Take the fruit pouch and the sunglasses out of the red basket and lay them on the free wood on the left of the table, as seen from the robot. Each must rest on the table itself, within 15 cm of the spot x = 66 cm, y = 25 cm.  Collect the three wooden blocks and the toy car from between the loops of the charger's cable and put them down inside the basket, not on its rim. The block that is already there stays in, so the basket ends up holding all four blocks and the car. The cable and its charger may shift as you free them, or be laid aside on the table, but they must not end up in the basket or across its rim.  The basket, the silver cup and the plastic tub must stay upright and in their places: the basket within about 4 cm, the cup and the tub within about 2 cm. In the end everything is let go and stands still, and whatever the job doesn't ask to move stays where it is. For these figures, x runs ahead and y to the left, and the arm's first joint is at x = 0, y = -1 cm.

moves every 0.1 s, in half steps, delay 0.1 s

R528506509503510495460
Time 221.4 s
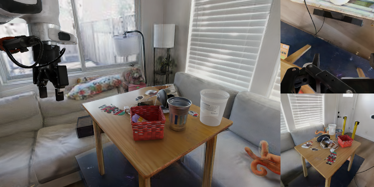C522 R432554368500597477415512552088e372498283

R555514520506522489460
R603524535510538480460
R637534545511552475460
R661540550513560471460
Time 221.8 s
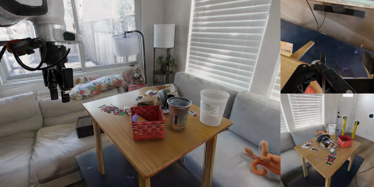C522 R440555372503598481422514561063e373497286

R669544553513564471466
R670542555514564469475
R668540557514564469484
R667534561514564467493
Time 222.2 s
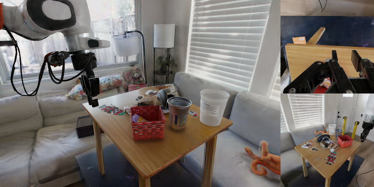C522 R465562379513598487448518584028e377493297

R667530563514566467500
R670530565514564469500
R670530565514564469500
R650526558511556475500
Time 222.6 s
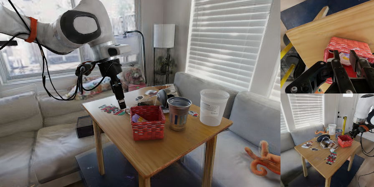C522 R489568387526596489481516597025e387489309

R631522554510548480500
R587512540508532486500
R552500527504518491500
R525492515503508493500
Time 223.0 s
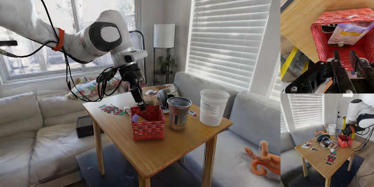C522 R506573393532594487505512599025e400488319

R514486509501504496500
R509486504
R509490502
R508494500
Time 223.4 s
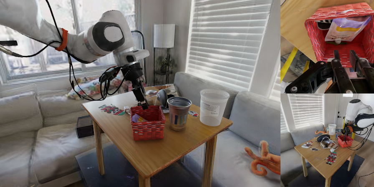C522 R507572395533594487506511599025e401488320

R504498499
hold
hold
hold
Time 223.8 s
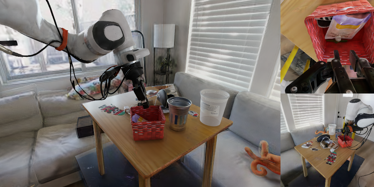C522 R508571395534593487507511599025e402488320

R514526497
R527550493
R541574490500498500500
R547592489
R546596487
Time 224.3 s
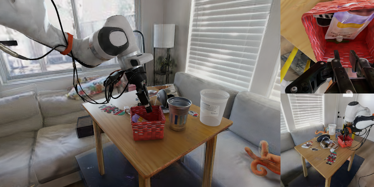C522 R512577394534593486507512599025e405488322

R544594485502496500500
R527564491
R513536493
R499512496
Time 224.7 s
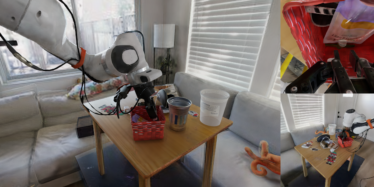C522 R518590392533593486506513599025e413489325

R495500497
R495498497
R495498495
R493498495
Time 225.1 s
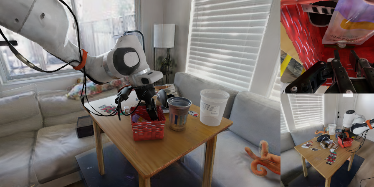C522 R519591393533593487505512599025e414490325

R493500493
R491498494
R493498495
R495498497
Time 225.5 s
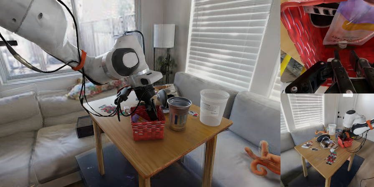C522 R519591392534593487505512599025e413489324

hold
hold
hold
hold
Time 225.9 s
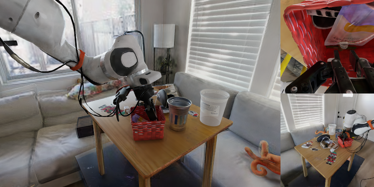C522 R518591391534593487505512599025e412489324

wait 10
R503508504
R505514503
R504516501
R506518501
R508518498
R508516498
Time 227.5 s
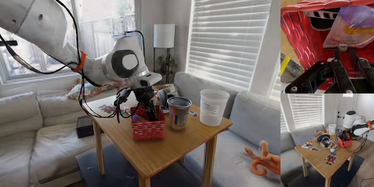C522 R518593392534593487505512599025e414489325

R506518497
R506518497
R506516497
R504512497
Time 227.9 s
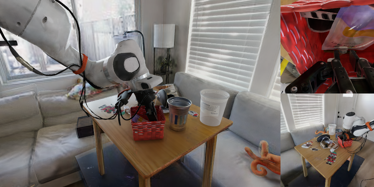C522 R519595392534593487505512599025e415490325

R504506497
R501504496
R501502496
R501500496
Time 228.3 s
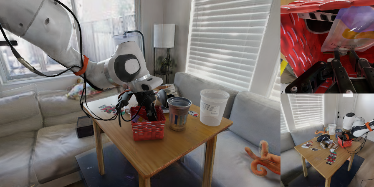C522 R519596392534593487505512599025e416490325

R501500496
hold
hold
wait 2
R500500498500500500475
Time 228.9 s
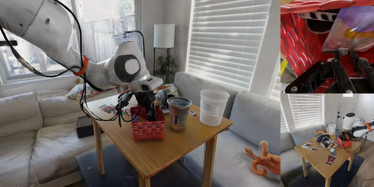C522 R519596392534593487505512599025e416490325

R500500498500500500475
R500500498500500500478
R498500500500500500487
R498500500500500500488
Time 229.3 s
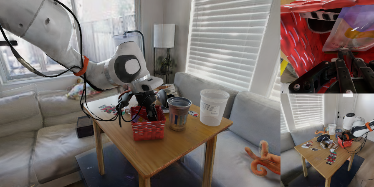C522 R520596392534593487505512599013e416490325

R498500500500500500488
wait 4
R496488501
R494474501
R492462500
R488450500
R484434499
R477422498
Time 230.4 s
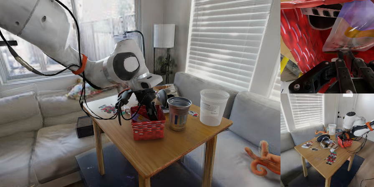C522 R520592392536593488506511599013e413489324

R476408503
R477396507499498506490
R480392510499498506490
R484392511499498506490
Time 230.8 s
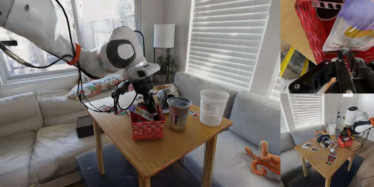C522 R518582391537592488507511599013e408488322

R486422511497498507490
R488452511498498509490
R490478510500496508490
R492490510500496508490
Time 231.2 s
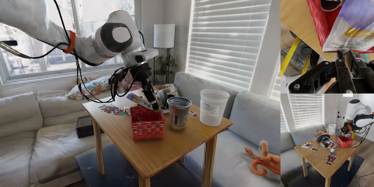C522 R517571392537592487507511599013e405488321

R492492510500496508490
R494492509500498508490
R496492509500498508490
R500492508
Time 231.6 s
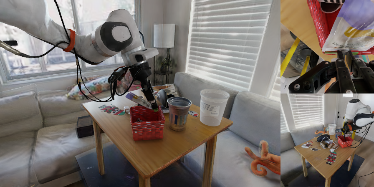C522 R516571392536593487506512599013e405488321

R503498506
R505502503
R504504501
R502504500
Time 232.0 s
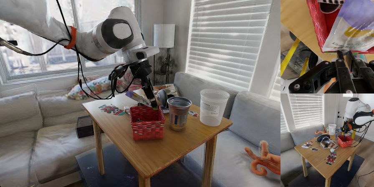C522 R516570393534593487505512599013e406488321

hold
hold
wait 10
R493484518502496498490
R489468539503490495490
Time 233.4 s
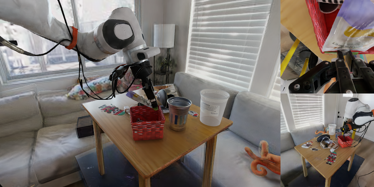C522 R516570393533593487505512599013e406488321

R477476592509478492490
R466488637511470492490
R460510673514464489490
R461526689514460489490
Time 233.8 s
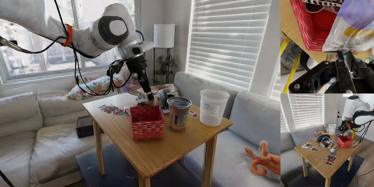C522 R511566405538592494496508600013e406488322

R470540693516460489490
R477544694516462489490
R481548695516462487490
R479548698516462487490
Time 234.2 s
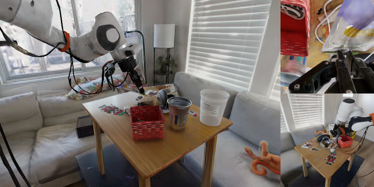C522 R503570432542590509475502597013e411490328

R476554700518462488490
R474558701518462488490
R474562701518462488490
R474566701518462490490
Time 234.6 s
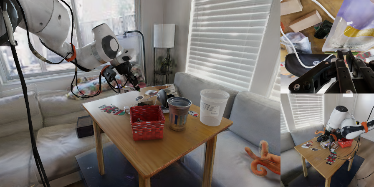C522 R497578462545586526453498588013e421495340

R478566678517466491490
R485566652517470493490
R495564609513480495490
R502562575510488498490
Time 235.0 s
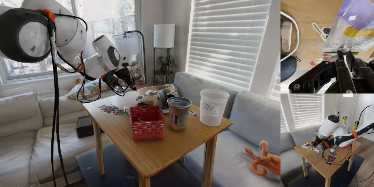C522 R492587483542582538439495579013e429503350

R505560548508494498490
R505558534508498498490
R503542526508498498490
R500526522506498499490
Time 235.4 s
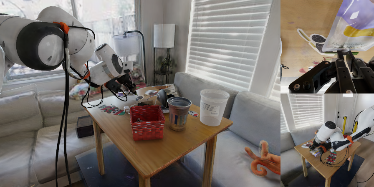C522 R493595487542582539438495578013e432507355

R500512520506498499490
R500504518506500499490
R499504516506500499490
R499508516
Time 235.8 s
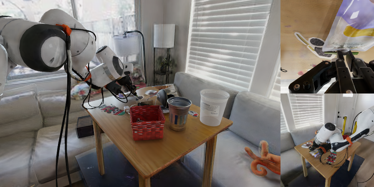C522 R493596487542582539438495578013e433508356

R499508515
R500508510
R501504506
hold
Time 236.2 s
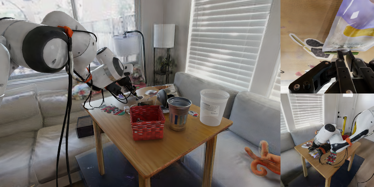C522 R492597489542581541438493578013e433509357

hold
hold
hold
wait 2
R500500498500500500516
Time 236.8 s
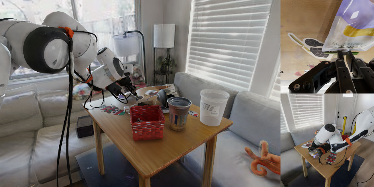C522 R493597490542581541438493578013e434509357

R500500498500500500516
R500500498500500500516
R499500496500500500508
hold
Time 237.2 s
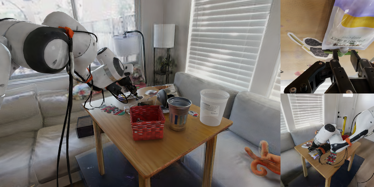C522 R493597490542581541438493578029e434509357

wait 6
R499470494
R498440492
R503420451493488507517
R504412407485474515517
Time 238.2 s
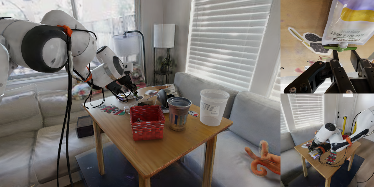C522 R493593490542580543437492578030e433507355

R509428358474462521514
R504456373476468515506
R496472356475462517500
R486482344472456522500
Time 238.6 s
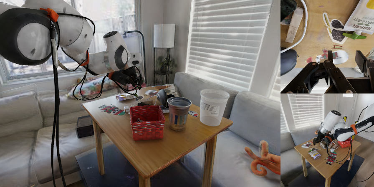C522 R498581475530586542428492569045e431500343

R486476321469448528500
R493464308469444528500
R493458308471442528500
R488458315471442530500
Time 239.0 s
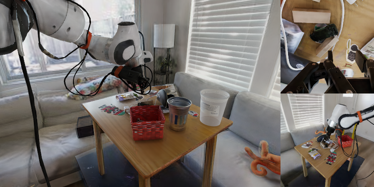C522 R501578445507595530414490550045e426494332

R486458321474442532500
R489462329476442533500
R494464334478440535500
R497470340480442534500
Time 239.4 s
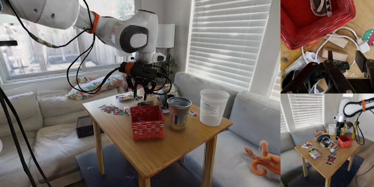C522 R501575419489598514406485532045e422492327

R502474343483442536500
R504488375485450529500
R504502407489456527500
R501520451494470520500
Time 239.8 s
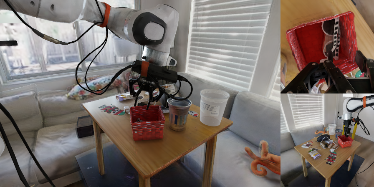C522 R502573393474596498404474512045e424492325

R500530478499480515500
R497536496502486510500
R496540503503488507500
R495544505505490505500
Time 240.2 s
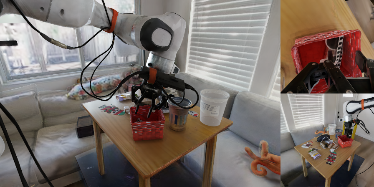C522 R503578387468595493405469506045e428493325

R498548509505492503500
R500534508504492501500
R500520510504492501500
R502508512506492501500
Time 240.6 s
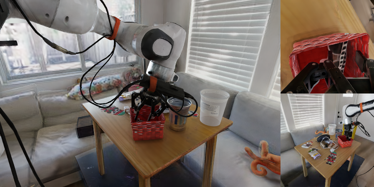C522 R502584387467594492406468506045e429494325

R502502512506492501500
R502500512506492501500
R500500512506492501500
R500500512504494501500
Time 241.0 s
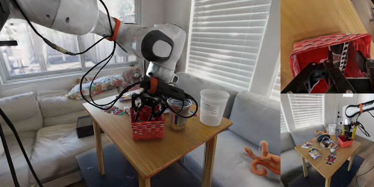C522 R503585387467594492405468504045e429494325

R498500511
R498500509
R499498506
R499498506
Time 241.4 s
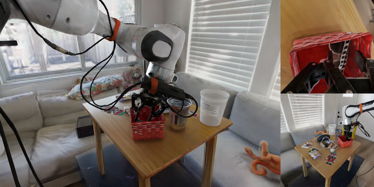C522 R502585388468594492405468501045e430494325

R501498506
R501498506
R501496504
R501496504
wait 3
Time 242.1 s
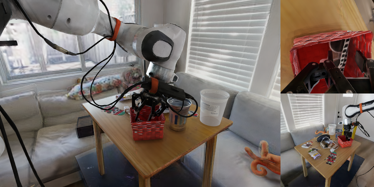C522 R503585388467594493405467501045e430494325

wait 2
R495504497
R495510493
R495512493
R492516489
R491520487
R491520487
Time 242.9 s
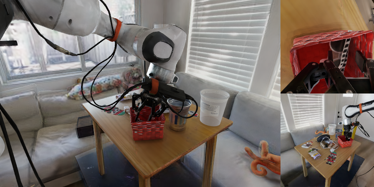C522 R502586388466594493406466501045e430494325

R491522487
R493524487
R495522487
R495524487
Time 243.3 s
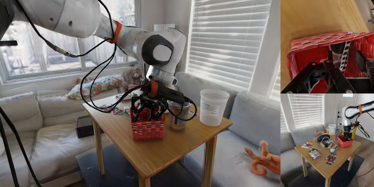C522 R502588388466594493406466501045e431494325

R496524489
R498522490
R498524490
R498526490
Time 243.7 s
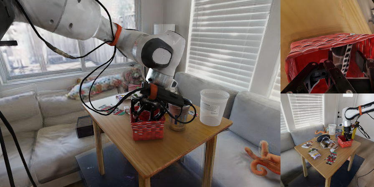C522 R501590388466594493406466502045e431494325

R498524490
R498518490
R500512488
R500510490
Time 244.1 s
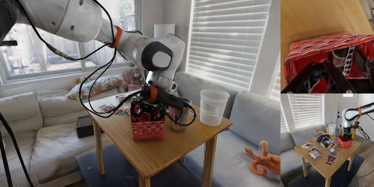C522 R501592388466594493406466502045e431494325

R500508490
R500508488
R498506488
R498504490
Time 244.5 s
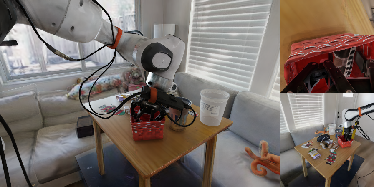C522 R501593388466594493406466502045e431494325

R498500490
R498498492
R499496494
hold
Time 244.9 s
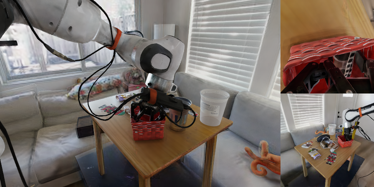C522 R501593386467594493406467502045e430494325

hold
hold
hold
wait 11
R498500502500498500460
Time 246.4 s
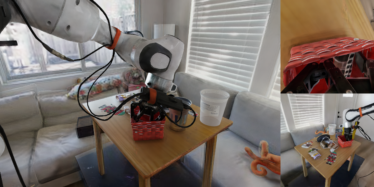C522 R501593386467594493405467502045e430494325

R498500502500498500460
R498500502500498500460
R500500502500500500462
R500500500500500500462
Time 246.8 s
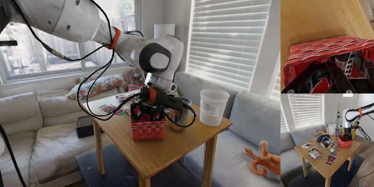C522 R501593386467594493405467501038e429494325

R502500500500500500462
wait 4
R502486502
R505472503
R507454505
R505438503
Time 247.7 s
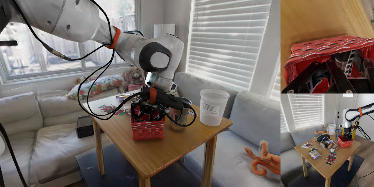C522 R502592387468594493405468501038e429494325

R503416504
R503398504
R501394506
R501398506
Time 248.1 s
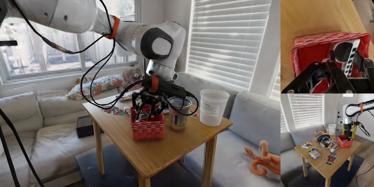C522 R503581387468595493405468500038e428493325

R499430504
R498462502
R496484501
R496494499499504504490
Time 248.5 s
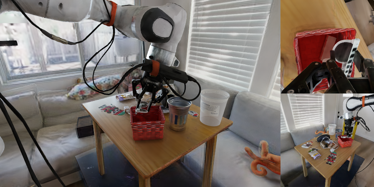C522 R504571388469595493405469499038e428493325

R496496499499504504490
R496496499499504504490
R498496500
hold
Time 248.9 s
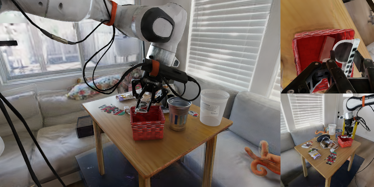C522 R503571388468595493405468500038e428493325

hold
hold
hold
hold
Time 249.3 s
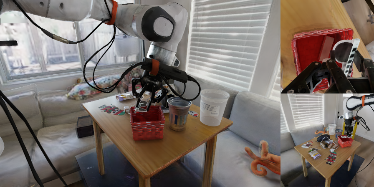C522 R503570388468594493405468501038e428493325

hold
hold
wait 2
R490474512
R480450524
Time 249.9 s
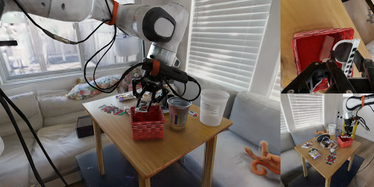C522 R503570388467594493406467501038e428493325

R450454569500502500490
R425470606500504498490
R402492635500506498490
R392508645
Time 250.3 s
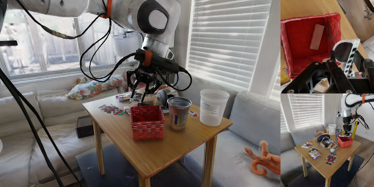C522 R493564401466594494406467503038e427494328

R396526647500506498490
R406542647502506498490
R414564643502508498490
R417580640504508499490
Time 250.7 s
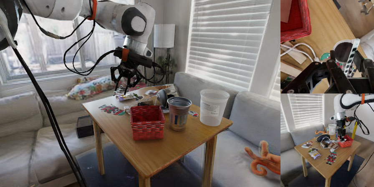C522 R478567421467594493406467505038e427494333

R419590638504508499490
R421594636502508498490
R436590610501506496490
R454582590501504496490
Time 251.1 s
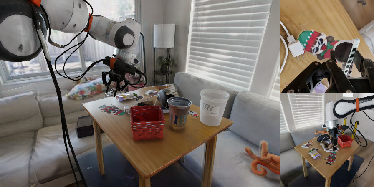C522 R463579441465593494407465508038e431498340

R479570559503502495490
R497562539503502493490
R509558523503502493490
R512558512503500493490
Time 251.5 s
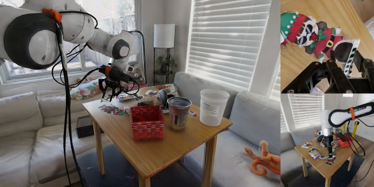C522 R456589450464593495407465510038e435502345

R511544506503500493490
R510530500502498491490
R508518498502498491490
R507512497502498489490
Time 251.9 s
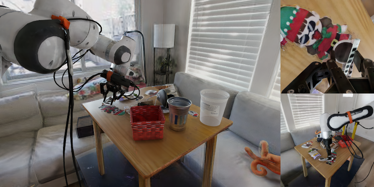C522 R457594452463593495407464510034e437504347

R507510497502498489471
R507510497502498491479
R505508495500498492488
R503504493
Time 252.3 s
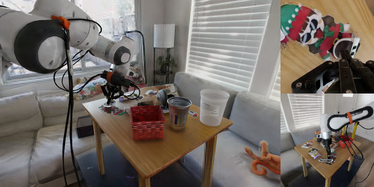C522 R458596452465594496407465510002e437504347

R501500494
R499496494
R499496496
R500496498
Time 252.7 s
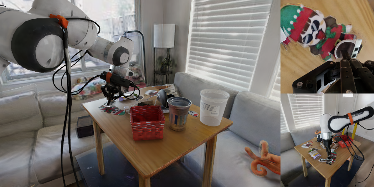C522 R458596452467594495406468509000e436504347

hold
hold
hold
hold
R502502500500502502540
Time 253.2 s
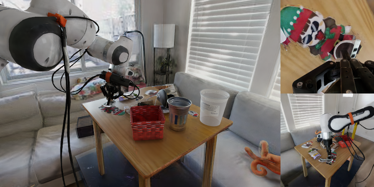C522 R458596451468595495406468509000e435503346

R502502502500502502540
R502502502500502502540
R500500502500500502540
R498500502500500502534
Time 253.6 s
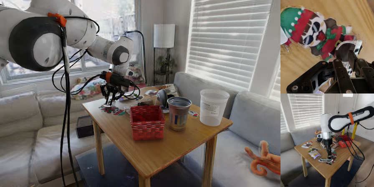C522 R458596451468595495406468509024e435503346

R496500503500500502526
R496500503500500502517
R496500503500500502509
R496500503
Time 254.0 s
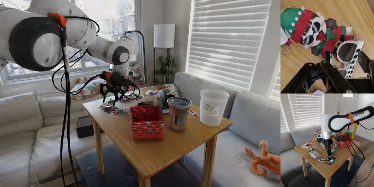C522 R458596451468595495406468509054e435503346

R496500503
R496500503
R496500503
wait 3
R505468503
R509438502
R537426501497524494514
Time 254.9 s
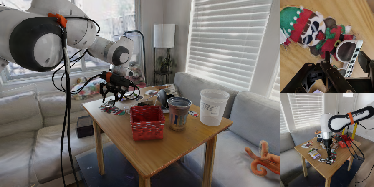C522 R458595452467594496406467510054e436503346

R563426498492550489514
R590442491487572484512
R608458487484582481500
R616468488484588479500
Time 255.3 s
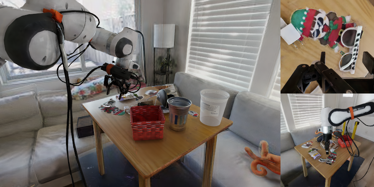C522 R467586453471596502410472533068e435503345

R621476493483590477500
R630478497483592475500
R638478499483592475500
R633484505483592475500
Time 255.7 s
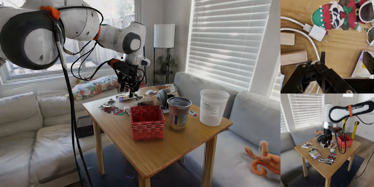C522 R485582451482598505434484573069e436503346

R624490508483592475500
R608504510484584479500
R596514510486574480500
R569536507489550486500
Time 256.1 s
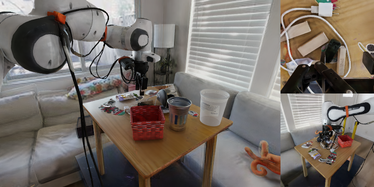C522 R503581452496600504477496597069e439507350

R544552504490528492500
R527542503493512493500
R519526502495506493500
R516508501497502493500
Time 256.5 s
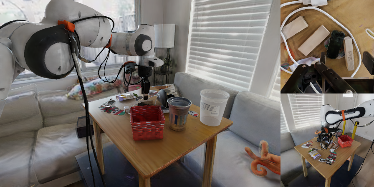C522 R507588452497600501487499599069e441510352

R514498499497502494500
R514496497497502494500
R514496497497500494500
R512498498497500494500
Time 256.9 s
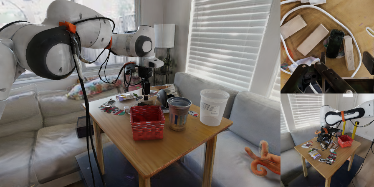C522 R508588452498600501488499599069e441511353

R506500499
hold
hold
hold
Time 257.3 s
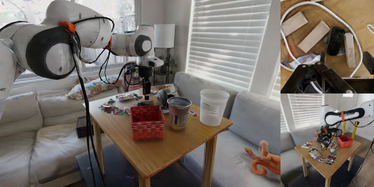C522 R509588452500600500488500599069e441511353

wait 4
R498518498
R495538497
R495546497
R495550497
R495546497
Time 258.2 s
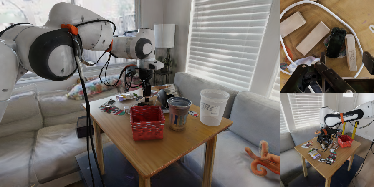C522 R509592452500600499488500599069e442512354

R497542494
R497528494
R497516493
R495506493
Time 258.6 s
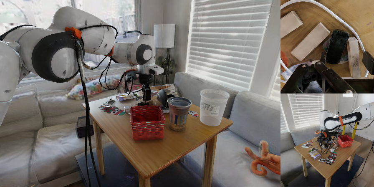C522 R509598453499600499488501599069e442513355

R495502495
R495502495
R495502493
R495502493
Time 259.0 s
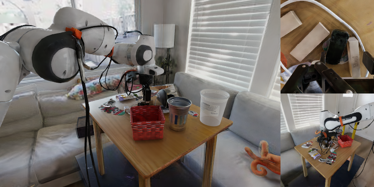C522 R509598453500600500488500599069e442513355

R494500491
R496496491
R497494493
R499494494
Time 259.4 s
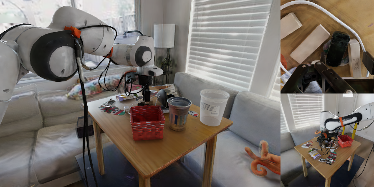C522 R508599452500600500488500599069e442512354

hold
hold
hold
R501504504
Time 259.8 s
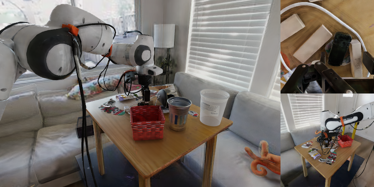C522 R508598452501600500488500599069e441511353

R501502504
R501502504
R501502504
R501502504
R501502504
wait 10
R500498502500500502460
R500498502500500502460
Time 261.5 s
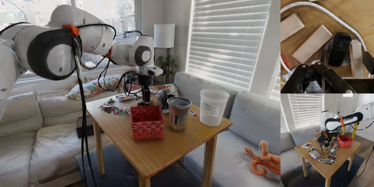C522 R508598452500600500488500599067e441511354

R500500500500500502460
R498500500500500502460
R498500498498500500460
R496500499498500500460
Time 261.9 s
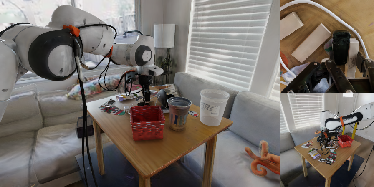C522 R509598452500600500488500599041e442512354

R496500499498500500460
R496500499498500500460
hold
hold
hold
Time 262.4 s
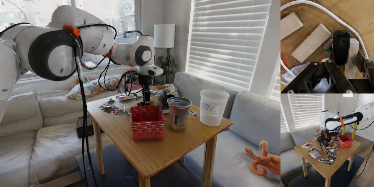C522 R509598452500600500488500599041e442512354

hold
R497490496498500519490
R495478497495502536490
R492474489498500533490
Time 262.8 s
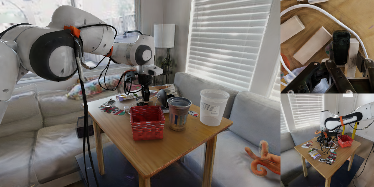C522 R507597451496600498489502599041e442512354

R493476487502498520490
R486482480504496509490
R474480472505496505490
R474454472505496493490
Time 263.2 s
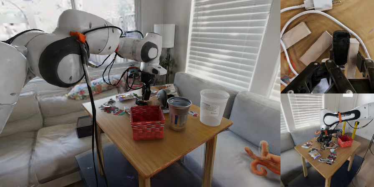C522 R506595449485599497490502600041e445515355

R480426469505496483490
R490396459505488473490
R498380447503482465490
R510394404497456466490
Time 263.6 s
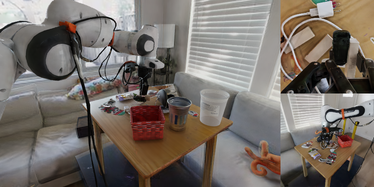C522 R503583447492600498487501599041e439508350

R519416368492434471490
R525446348487416476490
R528466342483410477490
R529484333484406479490
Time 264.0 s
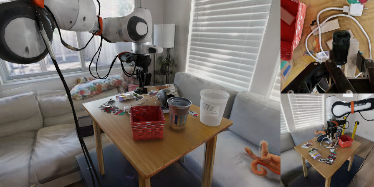C522 R506571434502600494458506591041e431500342

R527494326484406479490
R524502320483406477490
R524506318483404477490
R512526351486424480490
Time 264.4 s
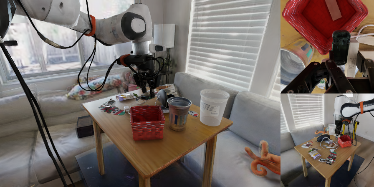C522 R512570412513599490423516562041e422493332

R502546385491444483490
R494542430495466487490
R494528458498480488490
R497510474500488490490
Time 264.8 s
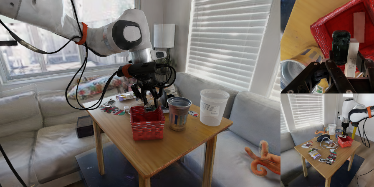C522 R513576398519598489411522539041e413489325

R502498481500490490490
R505494483500492490490
R505494485500492490490
R503496485501494494490
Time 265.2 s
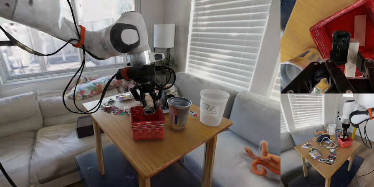C522 R513576397521597489410524537041e411489324

R502498487
R500500492
hold
hold
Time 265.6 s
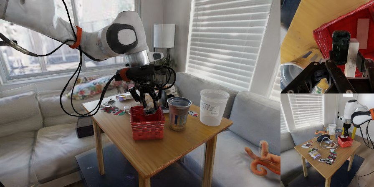C522 R513575395524597490410526535041e409488322

R503502504
R503500504
R503500504
R503500504
R503500504
R503500504
R503500504
R503500504
R503500504
R503500504
R503500504
R503500504
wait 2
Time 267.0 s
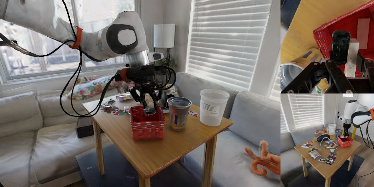C522 R513575395524597490410526535041e409488322

hold
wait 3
R496522499
R496546501
R496562501
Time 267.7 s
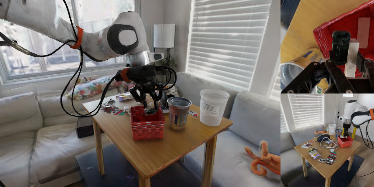C522 R513577395523597490410525535041e410489323

R496572501
R496566501
R496558499
R496550499
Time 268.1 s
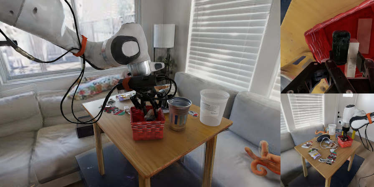C522 R513585396522597490409524534041e413489324

R495546497501502494490
R495532497503502493490
R495522497
R495510497
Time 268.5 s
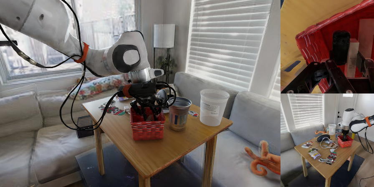C522 R513591396522597490409524534041e415490325

R495506497
R497504494
R495504495
R495504495
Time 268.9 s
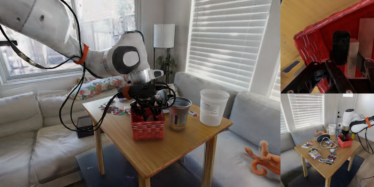C522 R513592396523597491410525534041e415490325

R495500495
R495496495
R495494495
R497494496
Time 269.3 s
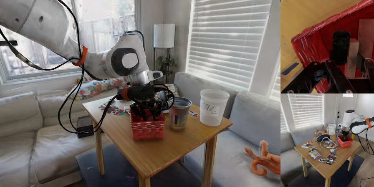C522 R513593396524597491410526535041e414490325

hold
hold
hold
hold
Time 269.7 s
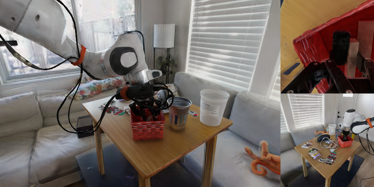C522 R512592395525596491410526535041e413489324

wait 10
R500502502498500502514
R500502502498500502509
R500500502500500502509
hold
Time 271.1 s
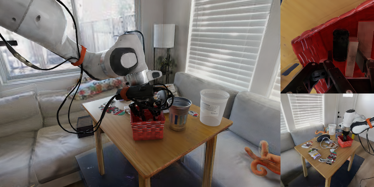C522 R512592395524597491410526535048e413489325

R502498502
hold
hold
hold
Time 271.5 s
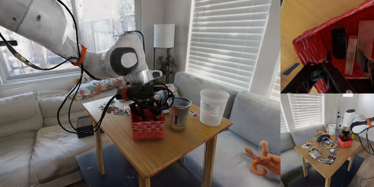C522 R513592396525597491410526535049e413489325

hold
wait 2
R498466500
R498434498
R496394503
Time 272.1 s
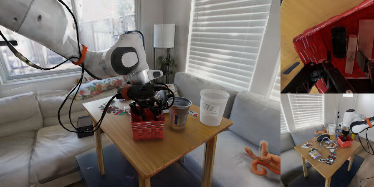C522 R513590396523597491410525535049e413489324

R493368505
R481390530497472505476
R474422554496446511476
R469464581495424517479
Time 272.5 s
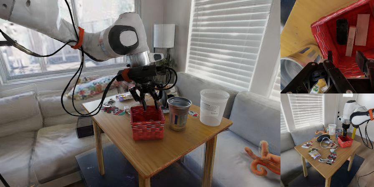C522 R512575399523597492407524529042e411489324

R468492598496414519488
R472508607494408522500
R475514613494406524500
R479526610494406524500
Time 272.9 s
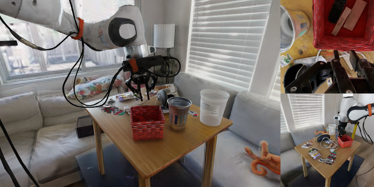C522 R506572413515599499402515485025e414490327

R480538608494406524500
R489550588496418521500
R493556571496428519500
R499554547498454513500
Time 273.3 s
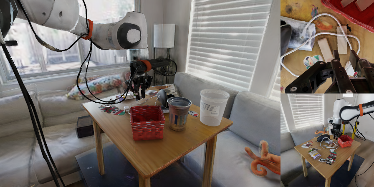C522 R502578427504600500419503442025e423494334

R502546532499476506500
R502542520500490502500
R503538514
R504538511
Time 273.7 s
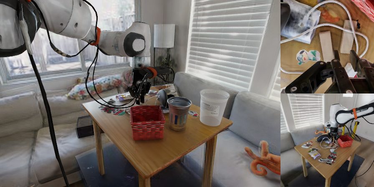C522 R501586431498600498428498430025e429497339

R506542509
R505546505
R504550501
R504538499
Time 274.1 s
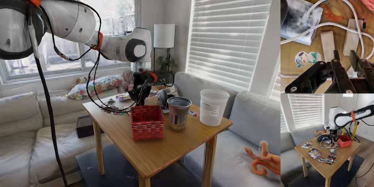C522 R501591432497600499429497430025e431498340

R504522499501500494500
R506510497503500493500
R506504499503500493500
R506502497503500493500
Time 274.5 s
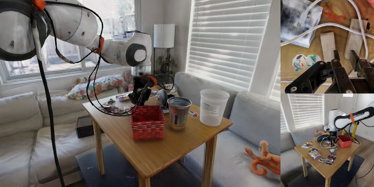C522 R501595433497600499429497430025e431499341

R506504497501500494500
R503502495501500494500
R503500493
R498498492
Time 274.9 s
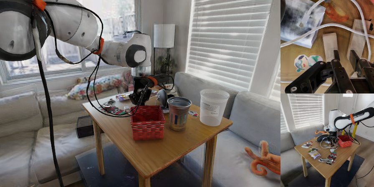C522 R502596433499600500429499430025e431499341

R498496492
R499494494
R499496496
hold
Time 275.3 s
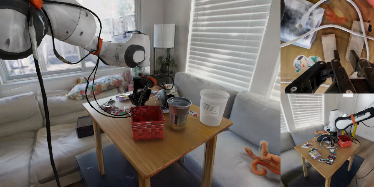C522 R502595432500600500429500429025e431498340

hold
hold
hold
hold
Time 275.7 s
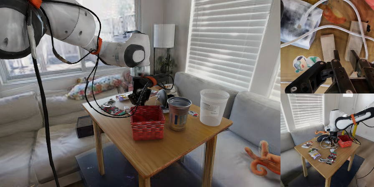C522 R502595432500600500429500430025e430498340

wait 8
R502508502
R502514502
R502516502
R502516500
R502514500500500500515
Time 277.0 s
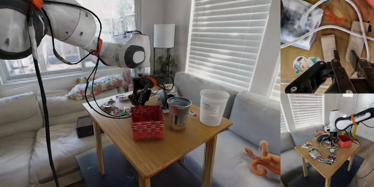C522 R502596432500600500429500430025e431498340

R502512500500500500515
R502512500500500500528
R500516500500500500519
R500518498500500500530
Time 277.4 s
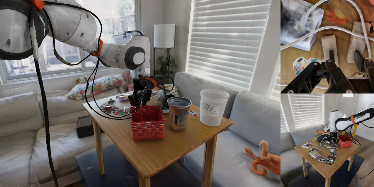C522 R502597432500600500429500430043e431498340

R500522498498500500525
R499520496498500502531
R500518498498500502523
R500514498498500502514
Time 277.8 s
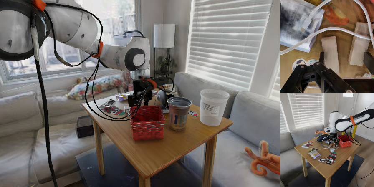C522 R502599432500600500429500430075e431499341

R500508500500500500506
R500504500
hold
hold
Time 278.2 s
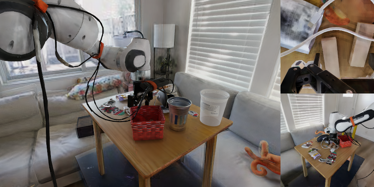C522 R502600432500600500429500430086e432499341

hold
hold
hold
hold
hold
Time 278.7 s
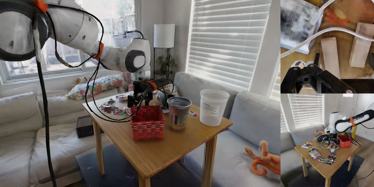C522 R502600432500600500429500430086e432499341

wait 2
R500500498500500500460
R500500498500500500460
R500500498500500500460
R500498500500500500460
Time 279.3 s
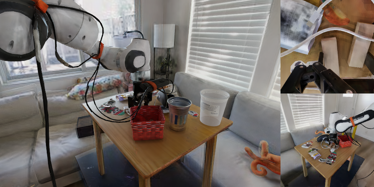C522 R502600432500600500429500430069e432499341

R500498500500500500460
R500498500500500500460
R500498500500500500460
R500498500500500500460
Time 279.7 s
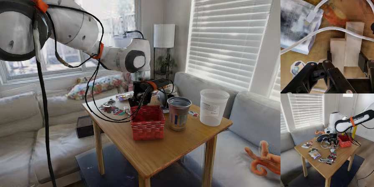C522 R502600432500600500429500430048e432499341

R500498500500500500460
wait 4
R501494516505500505490
R504490532510500510490
R505484546515500515490
R507480558518500519490
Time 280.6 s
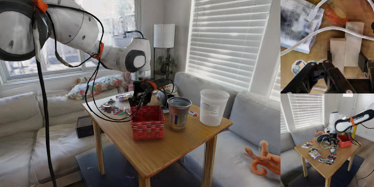C522 R502599433499600502428500431048e432499341

R504474562516498517490
R500468561509496515490
R492454551504496511490
R484440544502496508490
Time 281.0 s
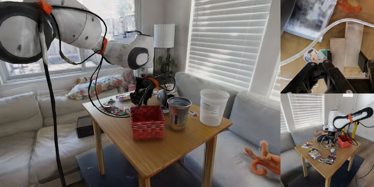C522 R503595440495600508427502431048e433500342

R483430528499496506490
R484424511497498507490
R488444502497500507490
R491464498497500507490
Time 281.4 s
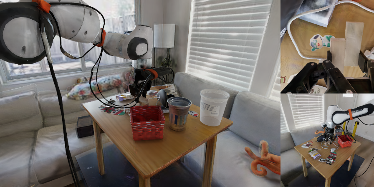C522 R502586443495600508429502430048e433501343

R492484500499500506490
R490494500499500506490
R490498502499500506490
R490498502499500506490
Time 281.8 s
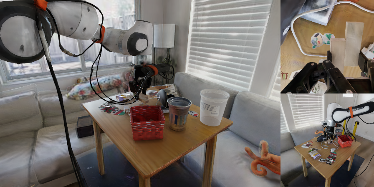C522 R502583443495600508429502430048e433500343

R492496502
R495496505
R499498504
R501500504
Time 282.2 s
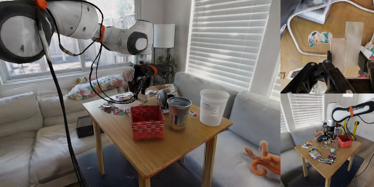C522 R500582443493600507429500430048e433500343

R503502504
R503504504
R503504504
hold
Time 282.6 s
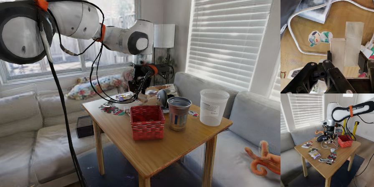C522 R500582443492599507428500430048e433500343

hold
hold
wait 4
R499472486498498498490
R501446473498494498490
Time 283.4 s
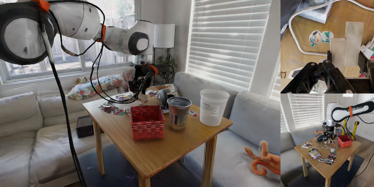C522 R501583443492599508428500430048e433501343

R506432426497484494490
R511426380497472493490
R511448337494466491490
R506472311494466489490
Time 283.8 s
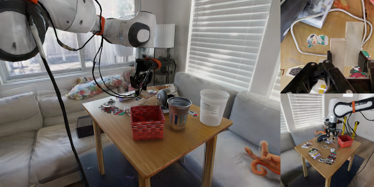C522 R503574435493600505434499425048e431498339

R500496300494466489490
R493508300494464489490
R490526333496470491490
R488542368500476490490
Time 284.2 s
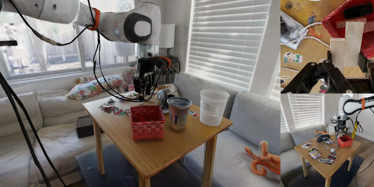C522 R506571408495600500448497415048e421492329

R486538419502484491490
R485528456503490493490
R488516480505494493490
R494506489505496493490
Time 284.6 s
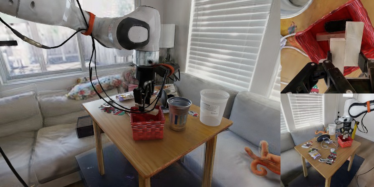C522 R505575396497600498454497411048e414489324

R497504493505496493490
R497502493505496495490
R495502493503498495490
R497502493
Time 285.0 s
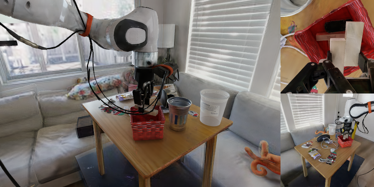C522 R505576396499600499455499411048e412489323

R497502494
R500500498
R500500502
R501500504
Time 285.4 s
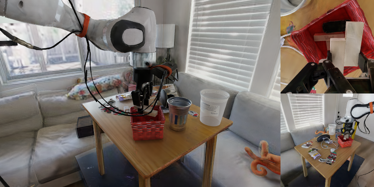C522 R505576394500600500455500410048e410489322

R501500506
R501500504
R503500504
R503500504
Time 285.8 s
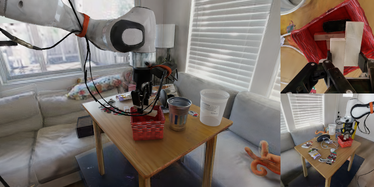C522 R504576395500600500456500410048e410489322

R505500503
R503500504
R503500504
R503500504
R503500504
R505500503
R504500501
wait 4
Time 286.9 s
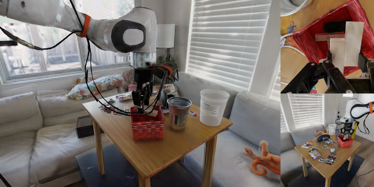C522 R505576395500600500456500410048e411489322

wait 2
R498506498
R498512498
R498514498
R498518498
R498522498
R500520498
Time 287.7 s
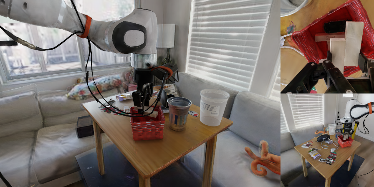C522 R505577395499600500456499410048e412489323

R500522500502498498490
R500524498
R497522496
R497524496
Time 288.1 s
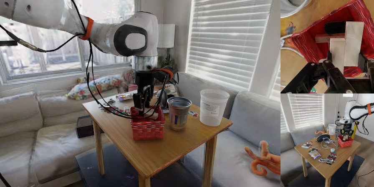C522 R505580395499600500456499410048e413489323

R497524496
R497522496
R497524496
R497524496
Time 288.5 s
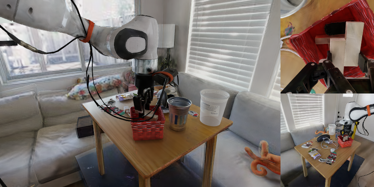C522 R505582396499600500456499410048e413489324

R497522494
R497524494
R497526494
R497524494
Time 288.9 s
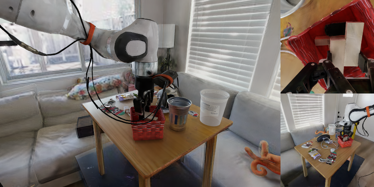C522 R505584396499600500456499410048e414489324

R497524494
R497524494
R497522494
R497522494
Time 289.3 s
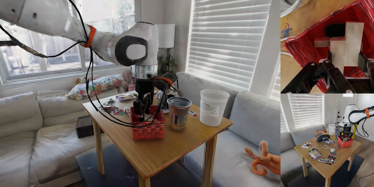C522 R505587396499600500456499410048e414489324

R497524494
R497522494
R497524494
R497524494
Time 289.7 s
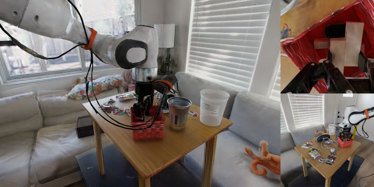C522 R505589396498600500456499410048e415490324

R497522493
R497518493
R497512493
R499508494
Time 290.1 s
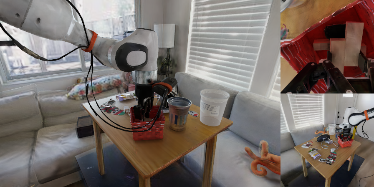C522 R505591396498600500456499410048e416490325

R499506494
R499506494
R497506493
R497504493
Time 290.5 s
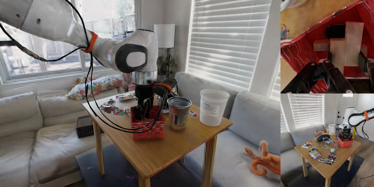C522 R505592396499600501456500410048e415490325

R498500492
R498496492
R499494494
R497494496
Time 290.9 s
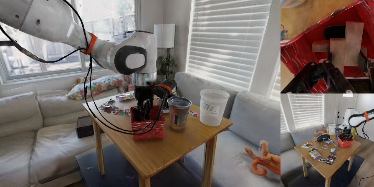C522 R505593395500600500456500410048e415490324

R498496498
hold
hold
hold
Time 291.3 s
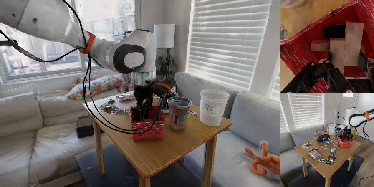C522 R505592395500600500456500410048e414489324

hold
R502502502498498502514
R502502502498498502508
R502502502500500502508
hold
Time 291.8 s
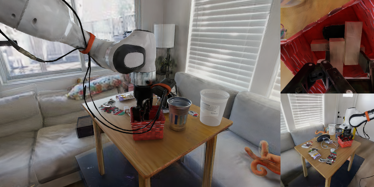C522 R505592395500600500457500410055e414489324

hold
hold
hold
hold
hold
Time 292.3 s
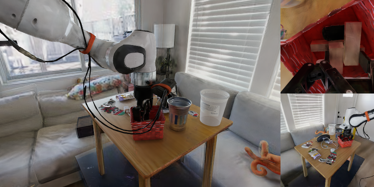C522 R505592395500600500457500410056e414489324

hold
R501496504
R500482502
R498468502
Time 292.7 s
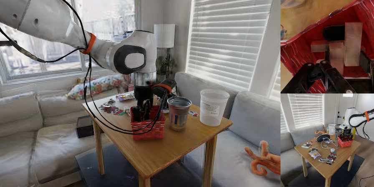C522 R505592395500600500457500410056e415489324

R498450500
R496438499
R493418497
R491400498
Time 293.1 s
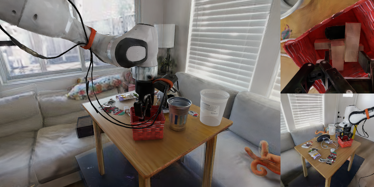C522 R506586395500600500457500410056e414489324

R489398498
R489404498
R489438498
R489466498
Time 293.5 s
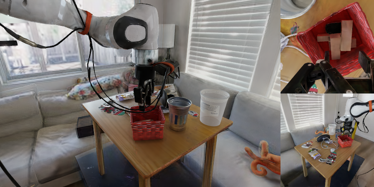C522 R506571395500600500457500410056e412489323

R489488498
R489498496
R489498498
R489498498
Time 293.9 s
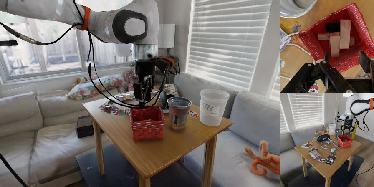C522 R506570395500600500457500410056e411489322

R489498498
R491498498
R493498497
R495498497
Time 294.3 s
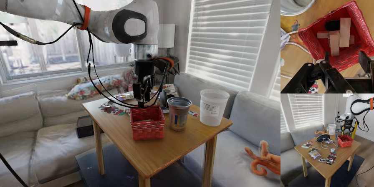C522 R505569395499600500456500410056e411489322

R497500496
R497502496
R497504496
R498504498
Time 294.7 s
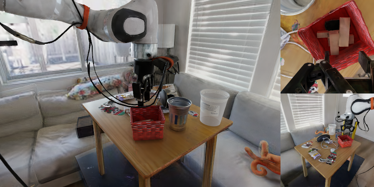C522 R505569395499600500456500410056e411489322

hold
hold
hold
hold
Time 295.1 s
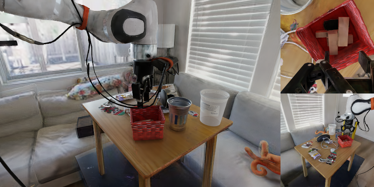C522 R505569395499600500456500410056e410489322

hold
hold
hold
hold
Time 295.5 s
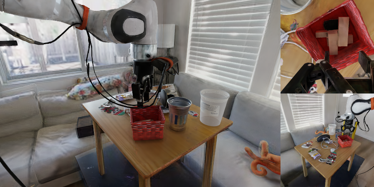C522 R505569395499600500456500410056e410489322

hold
hold
hold
hold
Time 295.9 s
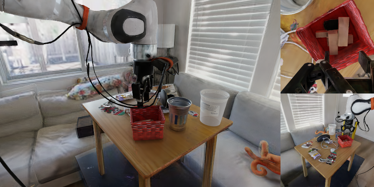C522 R505569395499600500456500410056e410489322

hold
hold
hold
hold
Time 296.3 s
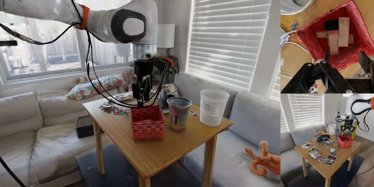C522 R505569395499600500456500410056e410489322

done
